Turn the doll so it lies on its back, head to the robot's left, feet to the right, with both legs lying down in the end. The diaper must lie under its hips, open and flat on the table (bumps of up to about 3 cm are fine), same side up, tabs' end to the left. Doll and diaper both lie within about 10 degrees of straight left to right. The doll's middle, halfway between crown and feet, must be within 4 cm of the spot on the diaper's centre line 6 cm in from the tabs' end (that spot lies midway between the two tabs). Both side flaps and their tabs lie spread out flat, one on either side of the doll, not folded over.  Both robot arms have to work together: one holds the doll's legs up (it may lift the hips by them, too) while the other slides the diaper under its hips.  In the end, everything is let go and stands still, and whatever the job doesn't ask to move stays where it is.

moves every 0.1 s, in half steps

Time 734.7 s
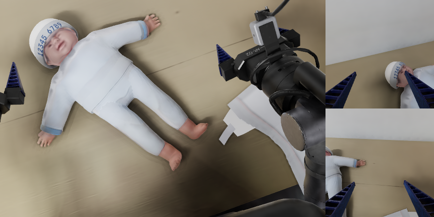C579 R538696326465556575590499544104e577693227 L404700312498527596600498502103e429684183

R504504495495504505500 L510502494497500497500
R509508490491508510500 L522506489496500493500
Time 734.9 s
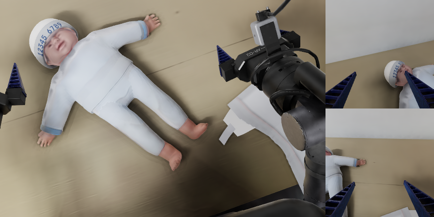C579 R538697325465558574591502542104e577693227 L405700311499528596600496502103e429685183

R521514479481520522500e521498491 L548510478490502483500
R530524469472530532500e527498487 L567518467484502477500
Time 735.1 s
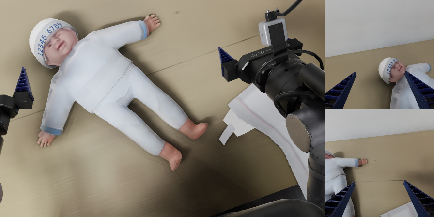C579 R540699323465560572593514533104e578693226 L411703308502533594599489502103e431686181

R543534458462540539500 L591518457479500471500
R550540448453550547500 L605522451476500466500
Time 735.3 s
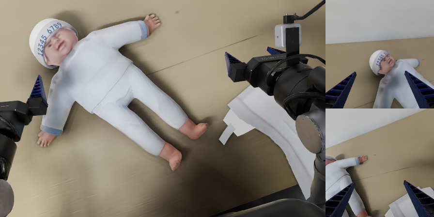C579 R544703318466566568593533515104e578693224 L420705304505541591597477504103e435688179

R553542444453558549500e494502469 L614522449474500466500
R555544445453562547500e507500469 L615526447472498467500
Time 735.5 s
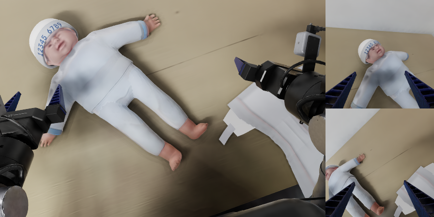C579 R548706314467570564588547494104e577693222 L429707299509547588595468507103e439689178

R556546443453562543500 L617524448472496467500
R554544442453564541500 L615526447470494467500
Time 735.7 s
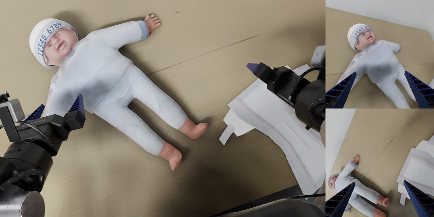C579 R555712306470577557571558459104e576693218 L443711292515557581588456515103e444691177

R554544442456568539500e512498466 L617526448469494469500e521506493
R556546443457570536500e525496461 L617524448469494470500e510502493
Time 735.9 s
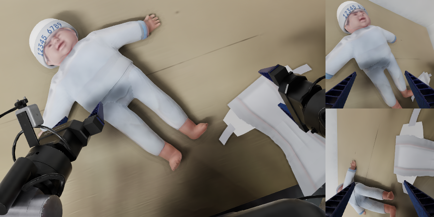C579 R558715302471580553555559440104e576693215 L452713289519562576583449521103e447692177

R556546441456570531500 L615528445468494472500
R554546440456572531500 L617526448466490472500
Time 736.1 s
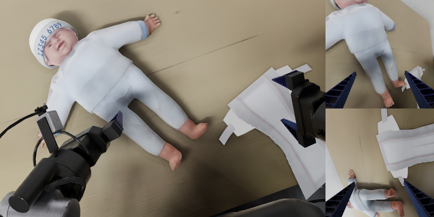C579 R565721294475586544522550416104e578693211 L467718281524571567575443533103e450692177

R552546442459576528500e520492458 L617526446466490472500e526506510
R554548440459576526500e523490457 L617522448468490474500e514504508
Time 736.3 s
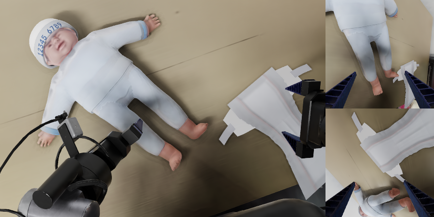C579 R569724290477589540499540409104e579692208 L476720277528574561568440542103e453693178

R552544440461574520500 L601524452468490481500
R554544442462576518500 L595518458472490482500
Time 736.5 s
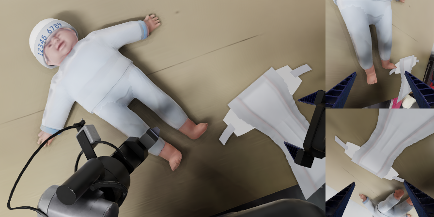C579 R576730282480593531464522409104e581691203 L488723271532580551561442554103e457694179

R543538450469568514500e516488465 L576516467477492485500e509502513
R540534455472560511500e517488468 L560516471480494488500e488500513
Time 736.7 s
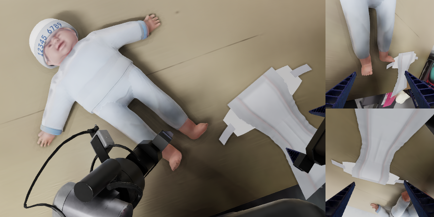C579 R580734278482595525442510419104e582690200 L496724267534582546555443561103e459694180

R529528463479546507500 L536510481489498495500
R525522472484536504500 L524506488492500498500
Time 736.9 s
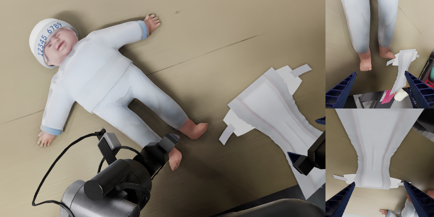C579 R583736274484596521430504429104e582690198 L499725266535583543554444563103e457694181

R516514480489524503500e517492484 L512502495e470498512
R512508489493516502500e530488483 L504500499e451494511
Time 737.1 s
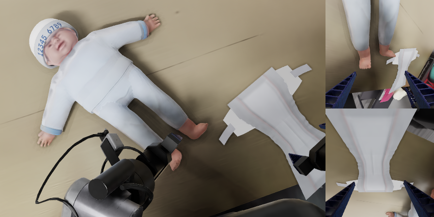C579 R585737273484597519424501435104e583689197 L500725265536584542554445564103e455694182

R504506493496506501500
R499502496
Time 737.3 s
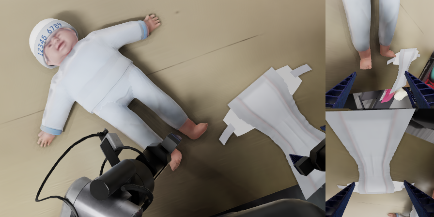C579 R585738272485597518423500436104e585688196 L500726265535584542554445564103e453694183

R498500499
hold
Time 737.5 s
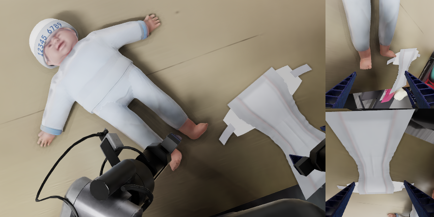C579 R585738272485597518423500436104e585688196 L500726265536584542554445564103e453694183

hold
L503532505502500499500
L504564509
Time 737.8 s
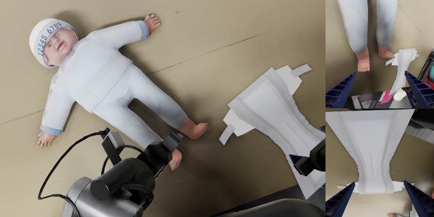C579 R585738272485597518423500436104e586688196 L501729267537582543554443562103e452693181

Re531486486 L501578504501498498500e475492478
Re542482483 L501570511e472492488
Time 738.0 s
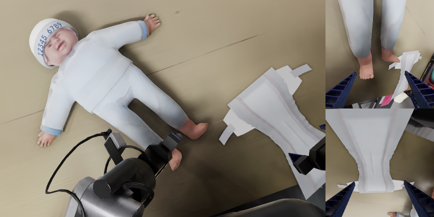C579 R585737273484597519423500436104e588688196 L501734268537582545553442562103e451693180

R504504495 L502564509501498498500
L507558512
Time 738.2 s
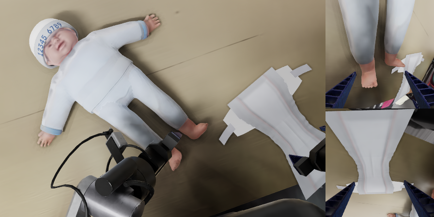C579 R585738272484597518423499436104e590687195 L501741269537581545552441562103e449693179

R501504502504500501500e539478480 L509544511
R503510503505500504500e547470472 L513528514e490500520
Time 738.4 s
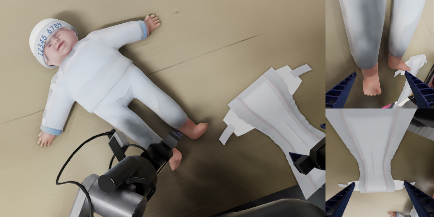C579 R585738273484597520423501436104e592685193 L502746271537581545551441563103e450693180

R504526499508500508500 L523512529502496501500e495502534
R505536505513500512500 L528508535502494501500
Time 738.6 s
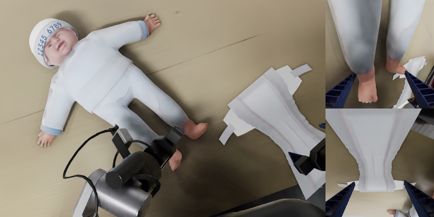C579 R585740274481596523424501435104e594684191 L503747273536581546551442563103e449693183

R511542505513502514500e522472465 L535502539498492501500
R513544506513504514500e533470470 L531504538492492506500
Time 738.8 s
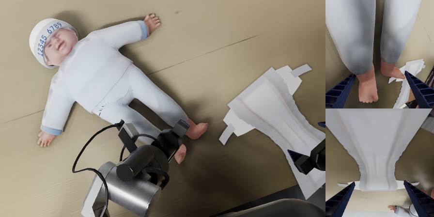C579 R586743276477593529424501435104e594682188 L507748277535582546549442565103e453694186

R512548501513502514500 L526506532485492510500e515498581
R506546502513500514500 L522510527479490515500e508490596
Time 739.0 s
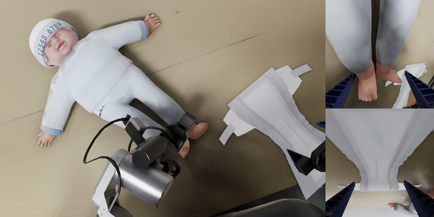C579 R587749277471589535424501435104e596680186 L510749280529586541548450572103e456694196

R508538500507502510500e527482491 L513514527473492522500
R509532498504504507500e537478496 L515516521467492522500
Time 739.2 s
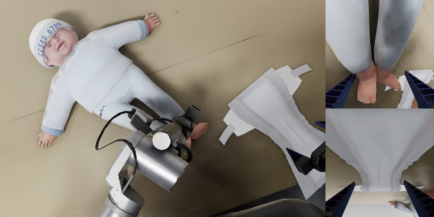C579 R588752278469587539424502435104e597679186 L512751282521592532550462578103e460692207

R504528493 L510514517470492519500
R500524492 L503514513474494518500e518462590
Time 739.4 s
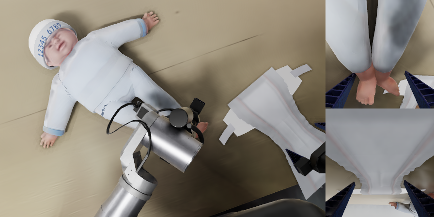C579 R588755277469587539424501436104e599678186 L513752284515596522549473583103e464689215

R499510496e520488502 L498508508485496510500e490470564
R497502497e521488500 L492502508498502506500e483482531
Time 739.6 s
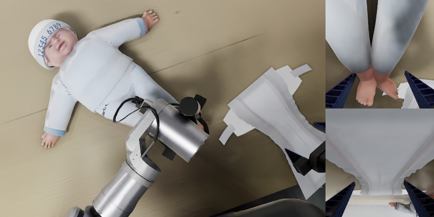C579 R588756277468586539424501436104e599678186 L513752285512598519549478584103e463686222

R500504494 L495506503492498506500
R499504496e515492500 L499504502492498506500e500480531
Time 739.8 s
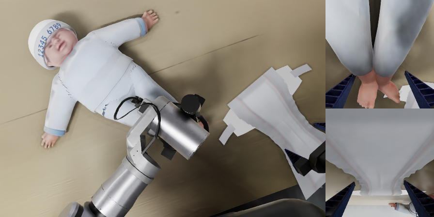C579 R588756277468586539424501435104e600678186 L513753285510598516549481585103e463684224

R501504496 L503504503488498507500e506472543
R500504494 L495506503492500506500
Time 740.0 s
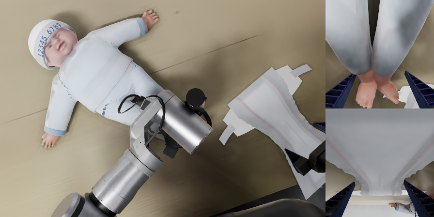C579 R588756278468586539424501435104e601677186 L513754285508599513549485586103e463682227

R500502494 L497502503
R500502494
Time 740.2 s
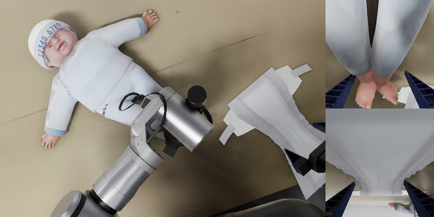C579 R588756277468586539424501435104e601677186 L513754285507599512549486586103e464682228

R502500494
hold
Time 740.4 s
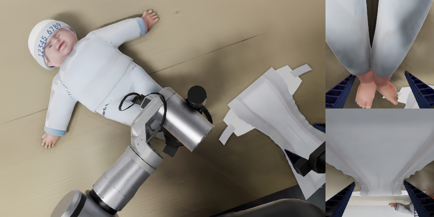C579 R588756277468587539423501436104e601677186 L513754285507599512549486586103e464682228

hold
hold
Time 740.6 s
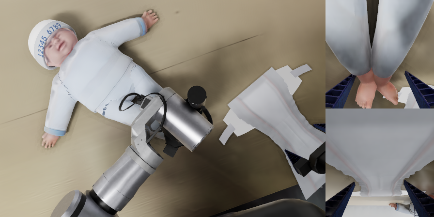C579 R588757277468587539423500436104e602677185 L513754285507599512549486586103e464682228

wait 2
R500504500 L500502500
R500506500 L500506500
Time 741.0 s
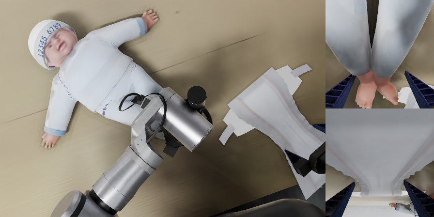C579 R588757277468587539423500436104e602677185 L513754285507599512549486586103e464682228

R500508500 L500508500
R498508501e517492505 L500508500e482484520
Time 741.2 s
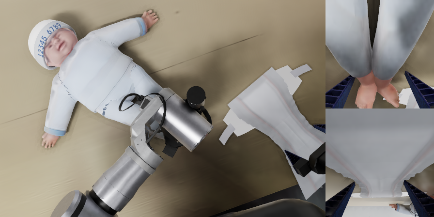C579 R588758277468587539423500436104e602676186 L513755285508599512549486586103e463681229

R498508501e520490504 L502508499e478480525
R499510496 L495506505
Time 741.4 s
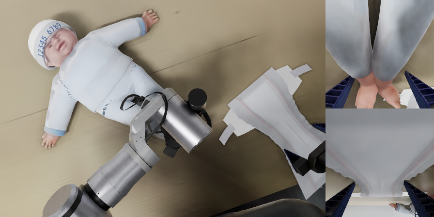C579 R588758277468586539423500436104e604675186 L513756285507599512549486586103e461680231

R500500500 L500500500
L500500500
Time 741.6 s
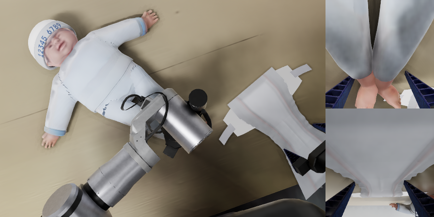C579 R588758277468586539423500436104e604675186 L513756285507599512549486586103e461679231

hold
hold
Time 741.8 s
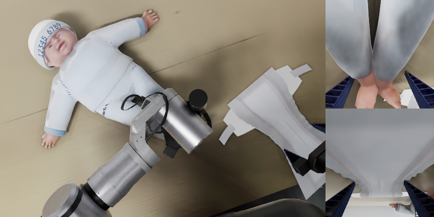C579 R588758277468586539423500436104e604675186 L513756285507599512549486586103e461679231

R499500502502500501460 L498500499500500500460
R499500502502500501460 L499502498500500500460
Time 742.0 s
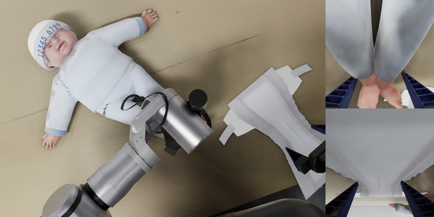C579 R588758277468586539423500436081e604675186 L512756284507599512549486586081e460680231

R500502500500500500460 L497504495500500500460
R500502500500500500460 L499504496500500500460e482488512
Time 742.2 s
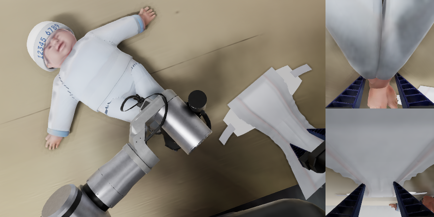C579 R588758277468586539423500436054e604675186 L512756284507599512549486586058e460679231

R500500500500500500460 L499504498500500500460e484486514
R500500500500500500460e511492499 L498502499500502500460
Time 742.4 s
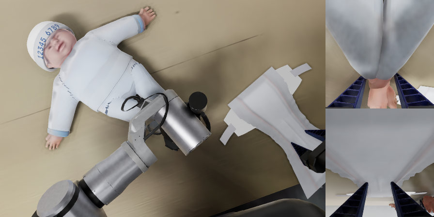C579 R588758277468586539423500436049e604675186 L512756284508599512549486586057e458678232

R500500500500500500460e511494499 L498502499500500500460
R501502498500500500460 L498502499499500502460
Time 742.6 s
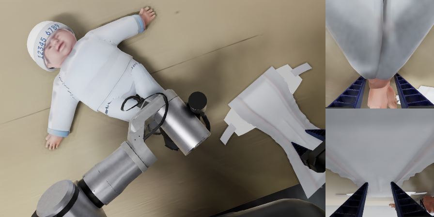C579 R588758278468586539423500436049e605675186 L513756284508599512549486586057e458678232

R501500498 L498496499500498500490
R501498498 L496492501498494499490
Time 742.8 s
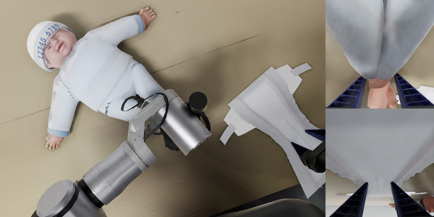C579 R588758277468586539423500436049e605675186 L512756284508599512548486586057e458678232

L495488503497486497490
R500496500 L492486508497480495490e483488510
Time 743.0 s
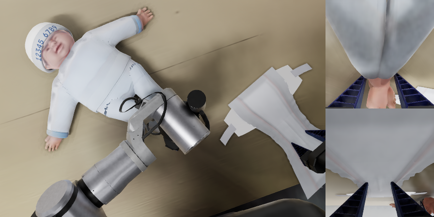C579 R588758277468586539423500436049e605675186 L512755284508599511543487589057e457678233

R499496502 L487492511499472498490e481488509
L479498515501468502490
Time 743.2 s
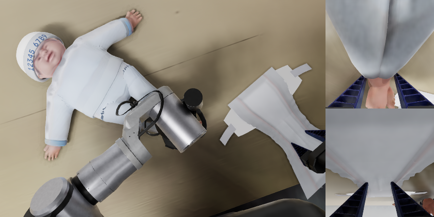C579 R588758277468586539423500436049e605675186 L511754285508599512533486594056e456677234

L479500515500464500490
Re512492501 L473498515500462500490
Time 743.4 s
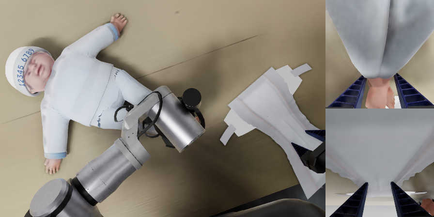C579 R588757277468586539423500436049e606674186 L508754287506599513520486597056e455677233

Re512492501 L464498517500460500490
L460500518500462500490e480492505
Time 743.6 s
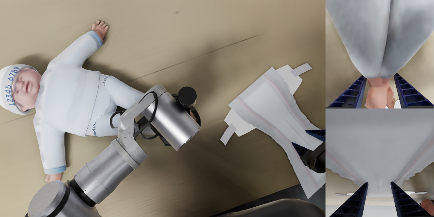C579 R588757277468586539423501436049e607674186 L505754289504599513506486599056e454677233

R497500503500498500490 L455500519500462500490e476488506
R494500507500496500490 L448498521499462502490
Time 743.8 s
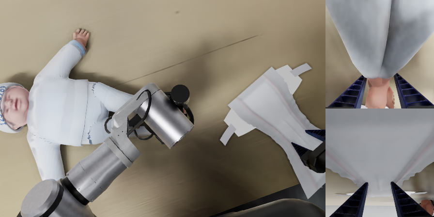C579 R588757277468586539423500436049e607674186 L501754290503599514495486599056e452676233

R484498520500486500490 L447492518501462498490
R477500529500478500490 L441488517501464496490
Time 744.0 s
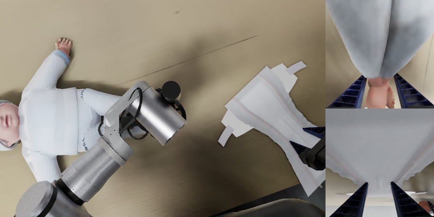C579 R586757280466586537428500431049e608675190 L495754292501599514479486597056e449676232

R467500545502468501490 L447474510503470490490
R459500551500462500490 L456458510504476485490
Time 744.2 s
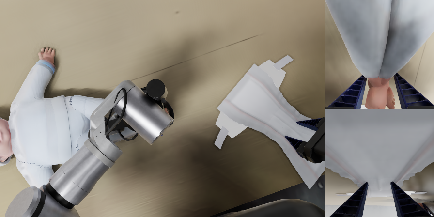C579 R583757282462586534434500425049e611675195 L491752293502599515471486595056e446677231

R452498559500458500490 L467438505507484477490e435494471
R448500558500456500490 L474426503510490474490
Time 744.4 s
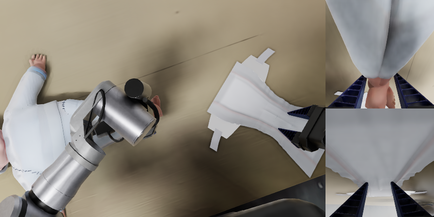C579 R578757288457586527446500416049e613677205 L487746293509598517464487592056e440676228

R447502556501456498490 L481418501512496472490
R447500554501456498490 L484416498513498470490
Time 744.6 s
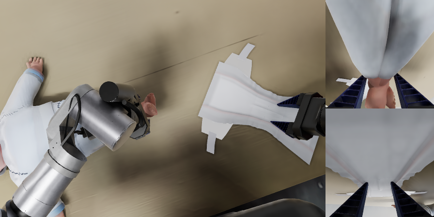C579 R571757295453586518465501406049e614678219 L484736293521595522461488591056e431675222

R446500551500456500490 L482412497514498471490
R447500549500456500490 L478412496514498471490
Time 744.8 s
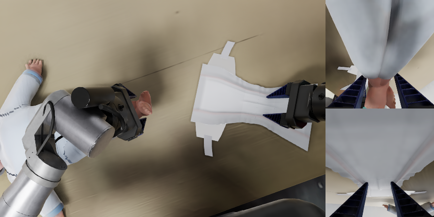C579 R565757300450586510481501402049e611679230 L483728292531592526459488590057e426674217

R445500547501456498490 L477412493513500470490
R443500546501458498490 L474414495513500470490
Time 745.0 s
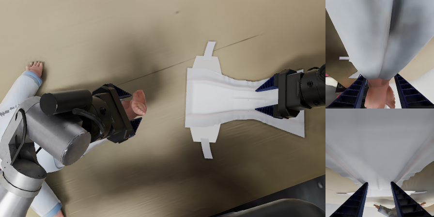C579 R559757304449586502497501400049e607678241 L480719291540587529458489590057e421673213

R447500541501460498490 L472420496512498472490e476500454
R450500536499462498490 L474426495511498474490e483502458
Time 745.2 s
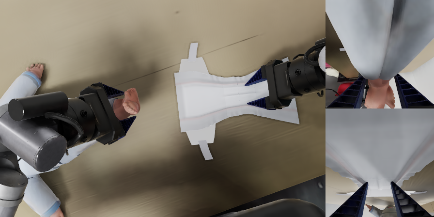C579 R553757307450586495512501401049e602677251 L478712290549581532457490590057e419673208

R461502528499470498490 L479440494510498480490
R468502524501478498490 L480452496508498486490
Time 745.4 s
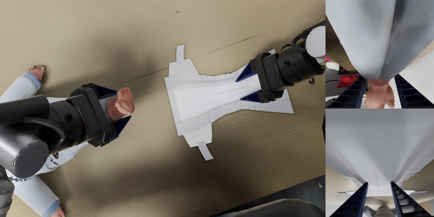C579 R549756310450586490521501402049e597675258 L476707290553578535456490589057e417673205

R485504515501486498490 L488468499505500489490
R493502510501492498490 L493478502504500493490
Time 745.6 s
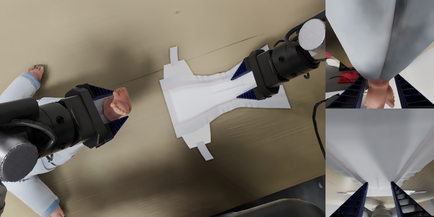C579 R546757311451586487528501404049e592673263 L474704289556575536456490589057e416673203

R503502505 L497486503
R505502504 L499492504
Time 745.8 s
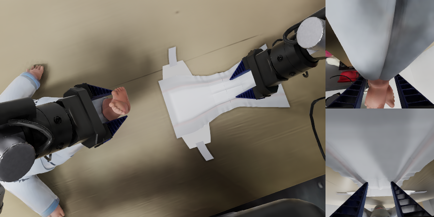C579 R546757311451586486529501404049e591673263 L474703289556574536456490589057e416672203

R507502504 L499494502
R507502504 L499494502
R507502504 L501494502
R510504503 L501494502
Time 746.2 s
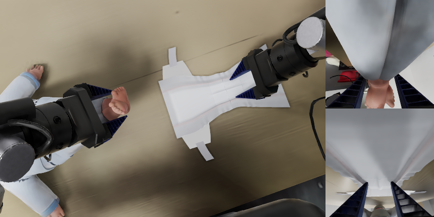C579 R546757311452586486529501404049e591673264 L474703289556574536456490589057e416672203

R507502504 L501496502
R503500503
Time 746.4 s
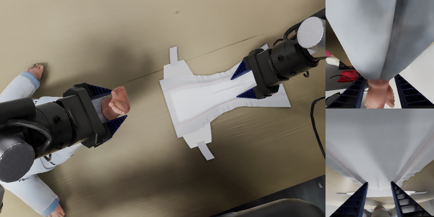C579 R546757311452587486528501404049e592673264 L474703289556574536456490589057e416672203

hold
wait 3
R489500495
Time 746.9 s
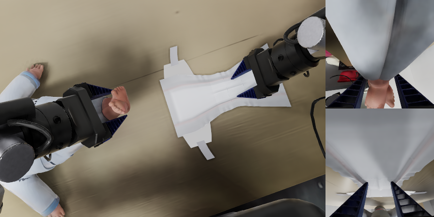C579 R547757312452587487528501404049e592673264 L474703289556574536456490589057e416672203

R479500492
R449502481
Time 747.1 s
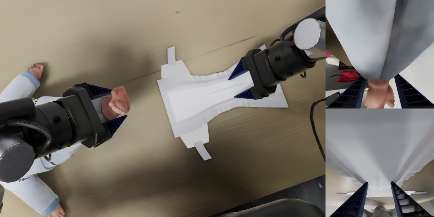C579 R543757311452587487528501404049e591674262 L474703289556574536456490589057e416672203

R426502475500502500490
R402500466
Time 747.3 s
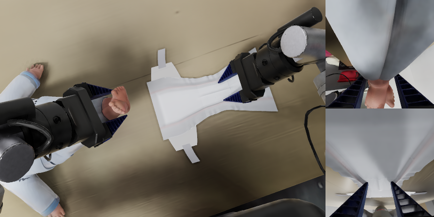C579 R537757309452587487527500404049e590676261 L474703289556574536456490589057e416672203

R394500464499500502490
R388498464499500502490
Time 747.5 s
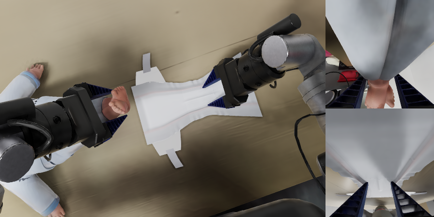C579 R524757305452587487526500403049e586679258 L474703289556574537456490589057e416672203

R389498465502502501490
R388498464
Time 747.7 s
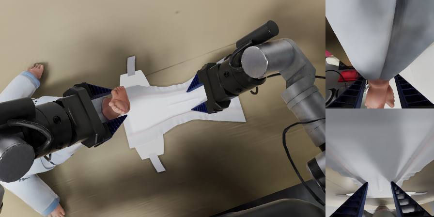C579 R513757302452587489524501403049e582681257 L474703289557574537456490589057e416672203

R388498464499500502490
R386498468
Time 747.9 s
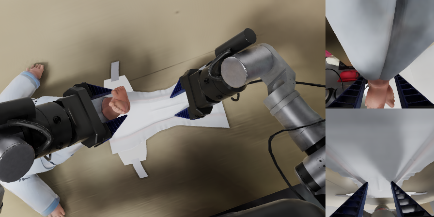C579 R502757298452587489524500403049e576682256 L474703289557574537456490589057e416672203

R388498470499502502490
R395498468
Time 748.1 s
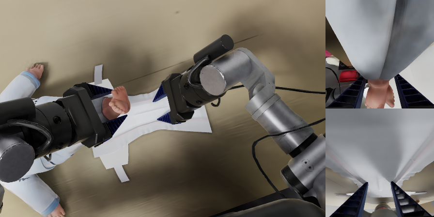C579 R490757295451587489523500403049e569683256 L474703289557574537456490589057e416672203

R402498470
R413500476
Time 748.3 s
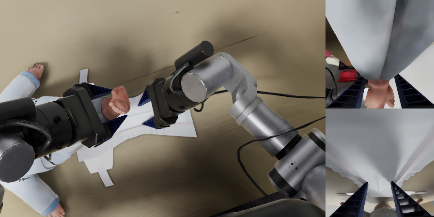C579 R481757293451587489523501403049e563682256 L474703289557574537456490589057e416672203

R425500479
R444500484e468482516
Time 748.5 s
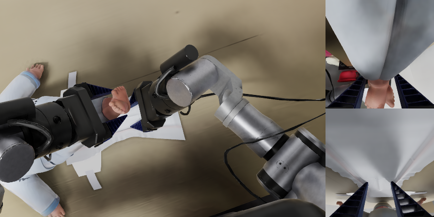C579 R473757291451586489523500403049e558681256 L474703289557574537456490589057e416672203

R454500487e478482521
R475504493
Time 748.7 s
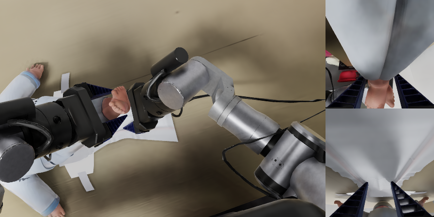C579 R470757290451587489523501403049e556680258 L474703289557574537456490589057e416672203

R481500493
R491500495
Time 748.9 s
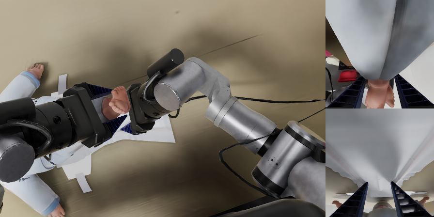C579 R468757289451587489523500403049e555679258 L474703289557574537456490589057e416672203

R494500498
R499500498e504496507
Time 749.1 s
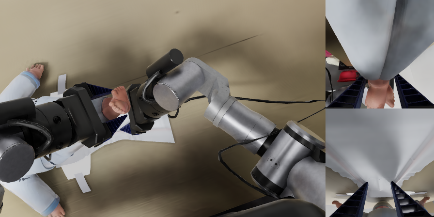C579 R468757289451587489523500403049e555679259 L474703289557574537456490589057e416672203

Re504496507
hold
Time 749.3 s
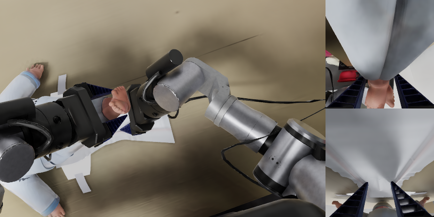C579 R468757289452587489523500403049e555678259 L474703289557574537456490589057e416672203

hold
hold
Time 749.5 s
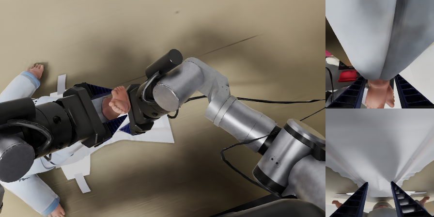C579 R468757289451587489523500403049e555678259 L474703289557574537456490589057e416672203

hold
hold
hold
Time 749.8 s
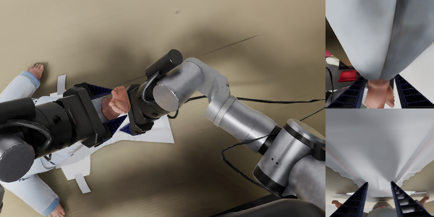C579 R468757289451587489523500403049e555678259 L474703289557574537456490589057e416672203

hold
hold
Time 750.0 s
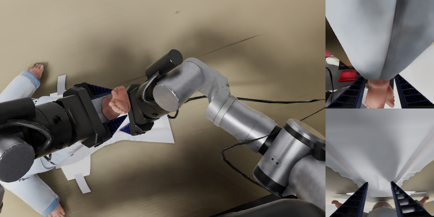C579 R468757289451587489523500403049e555678259 L474703289557574537456490589057e416672203

R499502502500500500540
R499502502500500500540
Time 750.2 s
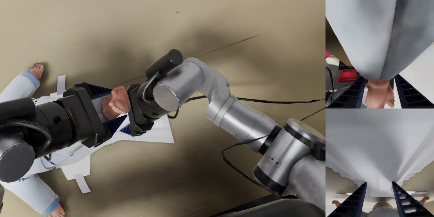C579 R468757289451587489523500403054e555678259 L474703289557574537456490589057e416672203

R500500500500500500540
R500496500500500500529
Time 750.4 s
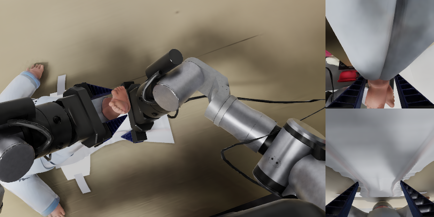C579 R467757289451587489523500403093e555678260 L474703289557574537456490589057e416672203

R506488502500500500514e520490518
R512482503500500500506e529490523
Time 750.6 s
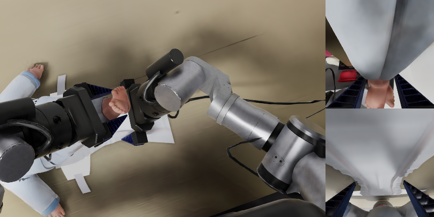C579 R468756289451586488522499403102e557678261 L474703289557574537456490589057e416672203

R537472510
R553460511
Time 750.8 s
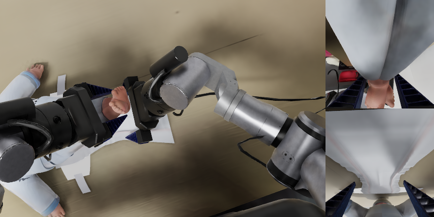C579 R473752290451587489523500403102e563677263 L474703289557574537456490589057e416672203

R581454521 L502506501499500502490
R591446524 L506512502499500504490
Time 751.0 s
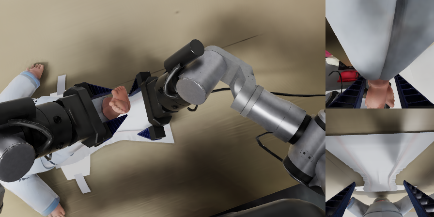C579 R481747292451587488523500403102e571677264 L474703290556574537456490589057e416673203

R603448525 L512532503495500511490
R605448517 L517546505493500517490
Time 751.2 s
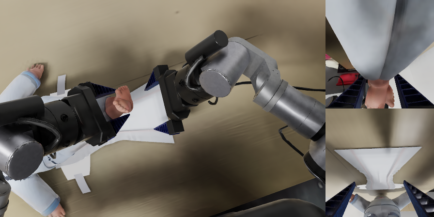C579 R492742294451587488523500403102e581676264 L476706290553577536456489589057e417673205

R615450514 L523562507490500522490
R620450511 L525574507489500526490
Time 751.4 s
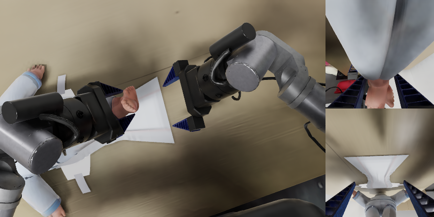C579 R501738295451587488523500403102e589674263 L478711291548581534456488589056e419673208

R606458509 L526582505487502530490
R592462507e561486476 L524584505487502530490
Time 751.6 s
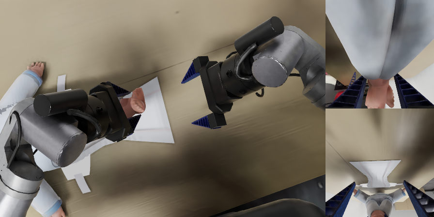C579 R513733296451587489523500403102e598671261 L480719292539587531457488590056e422674213

R569470505e543490479 L522582504487500530490
R556474508 L518582503486500529490
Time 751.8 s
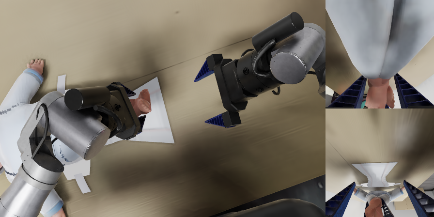C579 R520730296451587489523500403102e603670259 L483727293530591528459487590056e427675217

R540480505 L516582502486500529490
R532484505 L512582503487500530490
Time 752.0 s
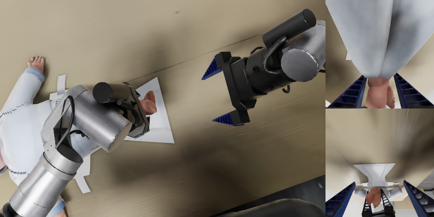C579 R525728297451587489523500403102e606669258 L485737294519596522460487591056e434676223

R516492502 L508576500488502528490
R505498504 L502568499489500526490
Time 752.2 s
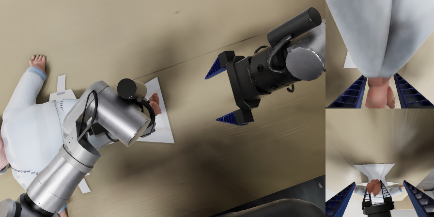C579 R526727297451587489523500403102e607668258 L487744294510598519462487591056e439676227

L498558499492500523490e549504524
L497552497492500521490
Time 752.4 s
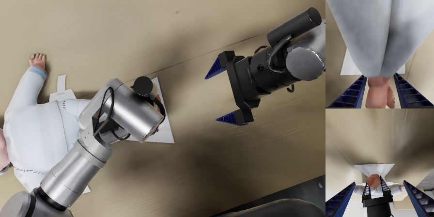C579 R526727297451587489523500403102e607668258 L487749295503599516463486592056e444677230

L495542496493500517490
L495534496494500513490
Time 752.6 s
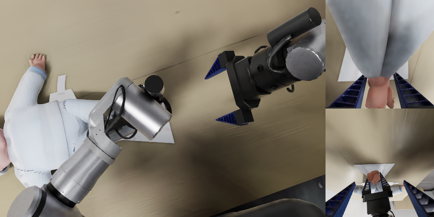C579 R526727297451587489523500403102e607668258 L487753295498599514464486592055e447677231

L495524496496500507490
L495516496496500505490
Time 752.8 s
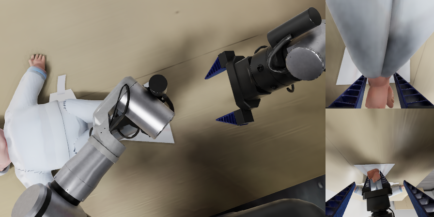C579 R526727297451587489523500403102e607668258 L487754295496599513464486592055e449676232

L495510496
L495506496e494492507
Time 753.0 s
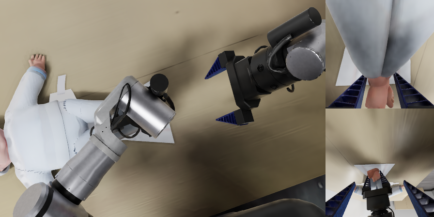C579 R526727297451587489523500403102e607668258 L487755295496599513464487592055e449676232

L495504496e493494504
L493504496
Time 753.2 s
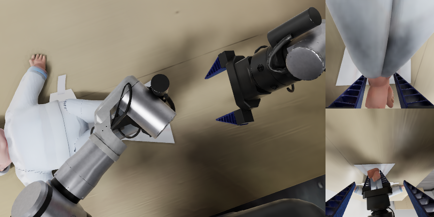C579 R526727297451587489523500403102e607668258 L487755295496599513464487592055e449676233

L495504496
L497502497
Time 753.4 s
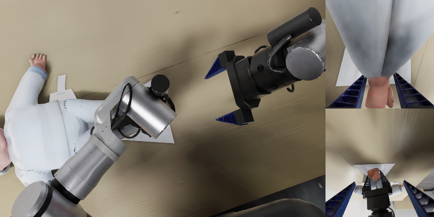C579 R526727297451587489523500403102e607668258 L487755294496599513464486592055e449676233

L497502497
L497502497
L496502499
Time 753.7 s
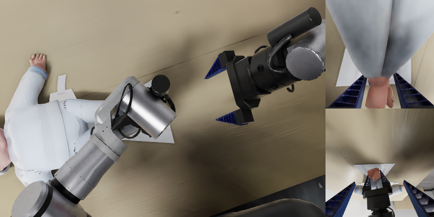C579 R526727297451587489523500403102e607668258 L487755294495599513464486592055e449676233

L496502499
hold
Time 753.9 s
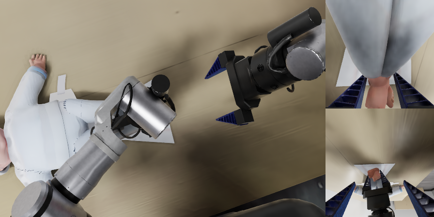C579 R526727297451587489523500403102e607668258 L487755294495599513464486592055e449676233

hold
L498498499500500500540
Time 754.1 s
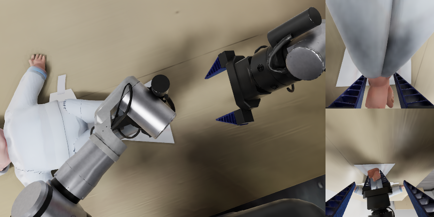C579 R526727297451587489523500403102e607668258 L487755294495599512464487592058e449675233

L498494499500500500540
L502490501500500500540
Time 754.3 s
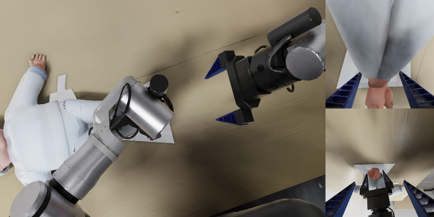C579 R526727297451587489523500403102e607668258 L486755294494599512464487592088e448675233

L508486502501500498522
L507466504503500497508
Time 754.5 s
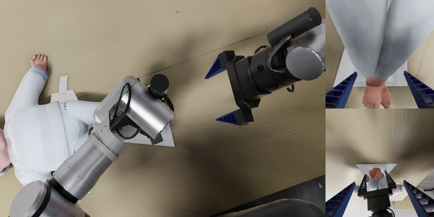C579 R526727297451587489523500403102e607668258 L486754293494599511463487592101e448675233

L505446504e474482509
L505422505504502495500e466474511
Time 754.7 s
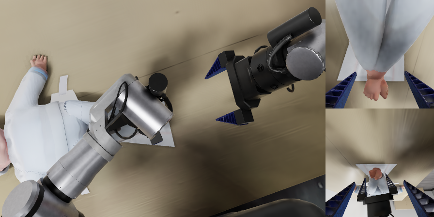C579 R526727297451587489523500403102e607668258 L485750293495599512462487592102e446674233

L502408507504504493500
L491396502509502484500
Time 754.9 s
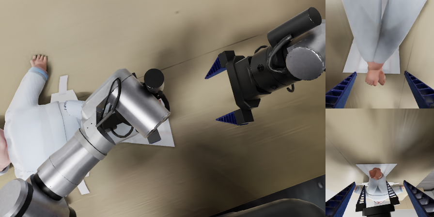C579 R526727297451587489523500403102e607668258 L485739293498599512463488592102e440671234

L478392496512500479500
L462396489514500473500
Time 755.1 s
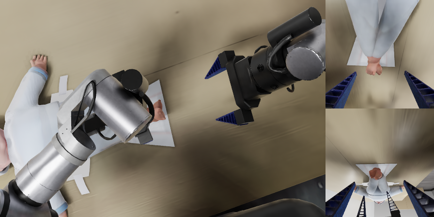C579 R526727297451587489523500403102e607668258 L482731292504599515462487592102e435670232

L458400486515502469500
L456416488514500471500e417474441
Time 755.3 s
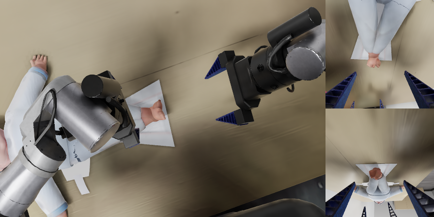C579 R526727297451587489523500403102e607668258 L476719290517597520460488591102e424667225

L465428490513500475500e430474445
L465444490512500479500
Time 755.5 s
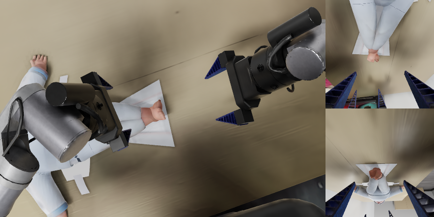C579 R526727297451587489523500403102e607668258 L472713288525594523459488591102e417665219

L467452491513500477500
L481472495508500486500
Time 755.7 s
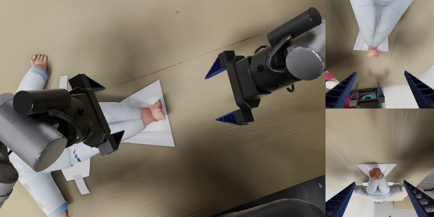C579 R526727297451587489523500403102e607668258 L469709287531591526458488590102e413664214

L495488503
L507494504
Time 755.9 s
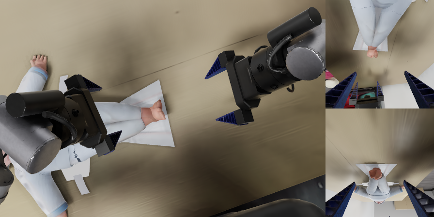C579 R526727297451587489523500403102e607668258 L468709287532591527458488590102e413664213

L505494504
L505494504
L505494504
L506496502
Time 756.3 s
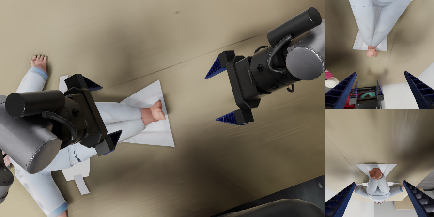C579 R526727297451587489523500403102e607668258 L468708287532591527458488590102e413664213

L504496501
hold
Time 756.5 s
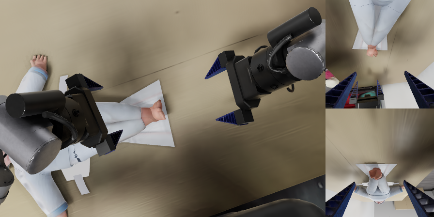C579 R526727297451587489523500403102e607668258 L469708287532590528458488590102e413664213

hold
hold
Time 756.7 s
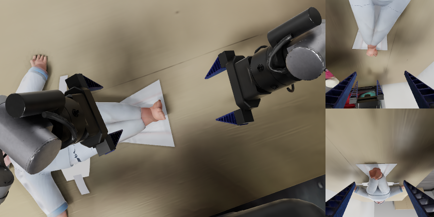C579 R526727297451587489523500403102e607668258 L469708287532590528458487590102e413664213

hold
hold
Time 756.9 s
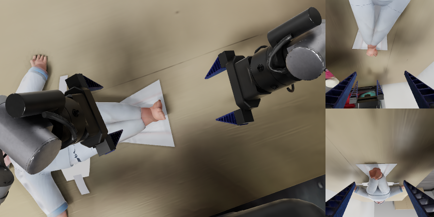C579 R526727297451587489523500403102e607668258 L469708287532590528458487590102e413664213

hold
hold
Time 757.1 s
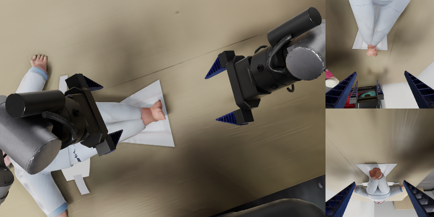C579 R526727297451587489523500403102e607668258 L469708287533590528458487590102e413664213

hold
hold
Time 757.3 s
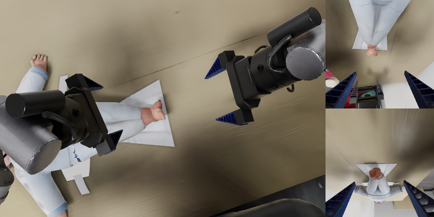C579 R526727297451587489523500403102e607668258 L469708287533590528458487590102e413664213

hold
hold
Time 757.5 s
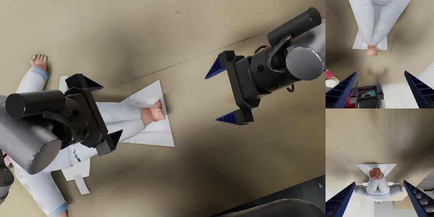C579 R526727297451587489523500403102e607668258 L469708287533590528458487590102e413664213

done
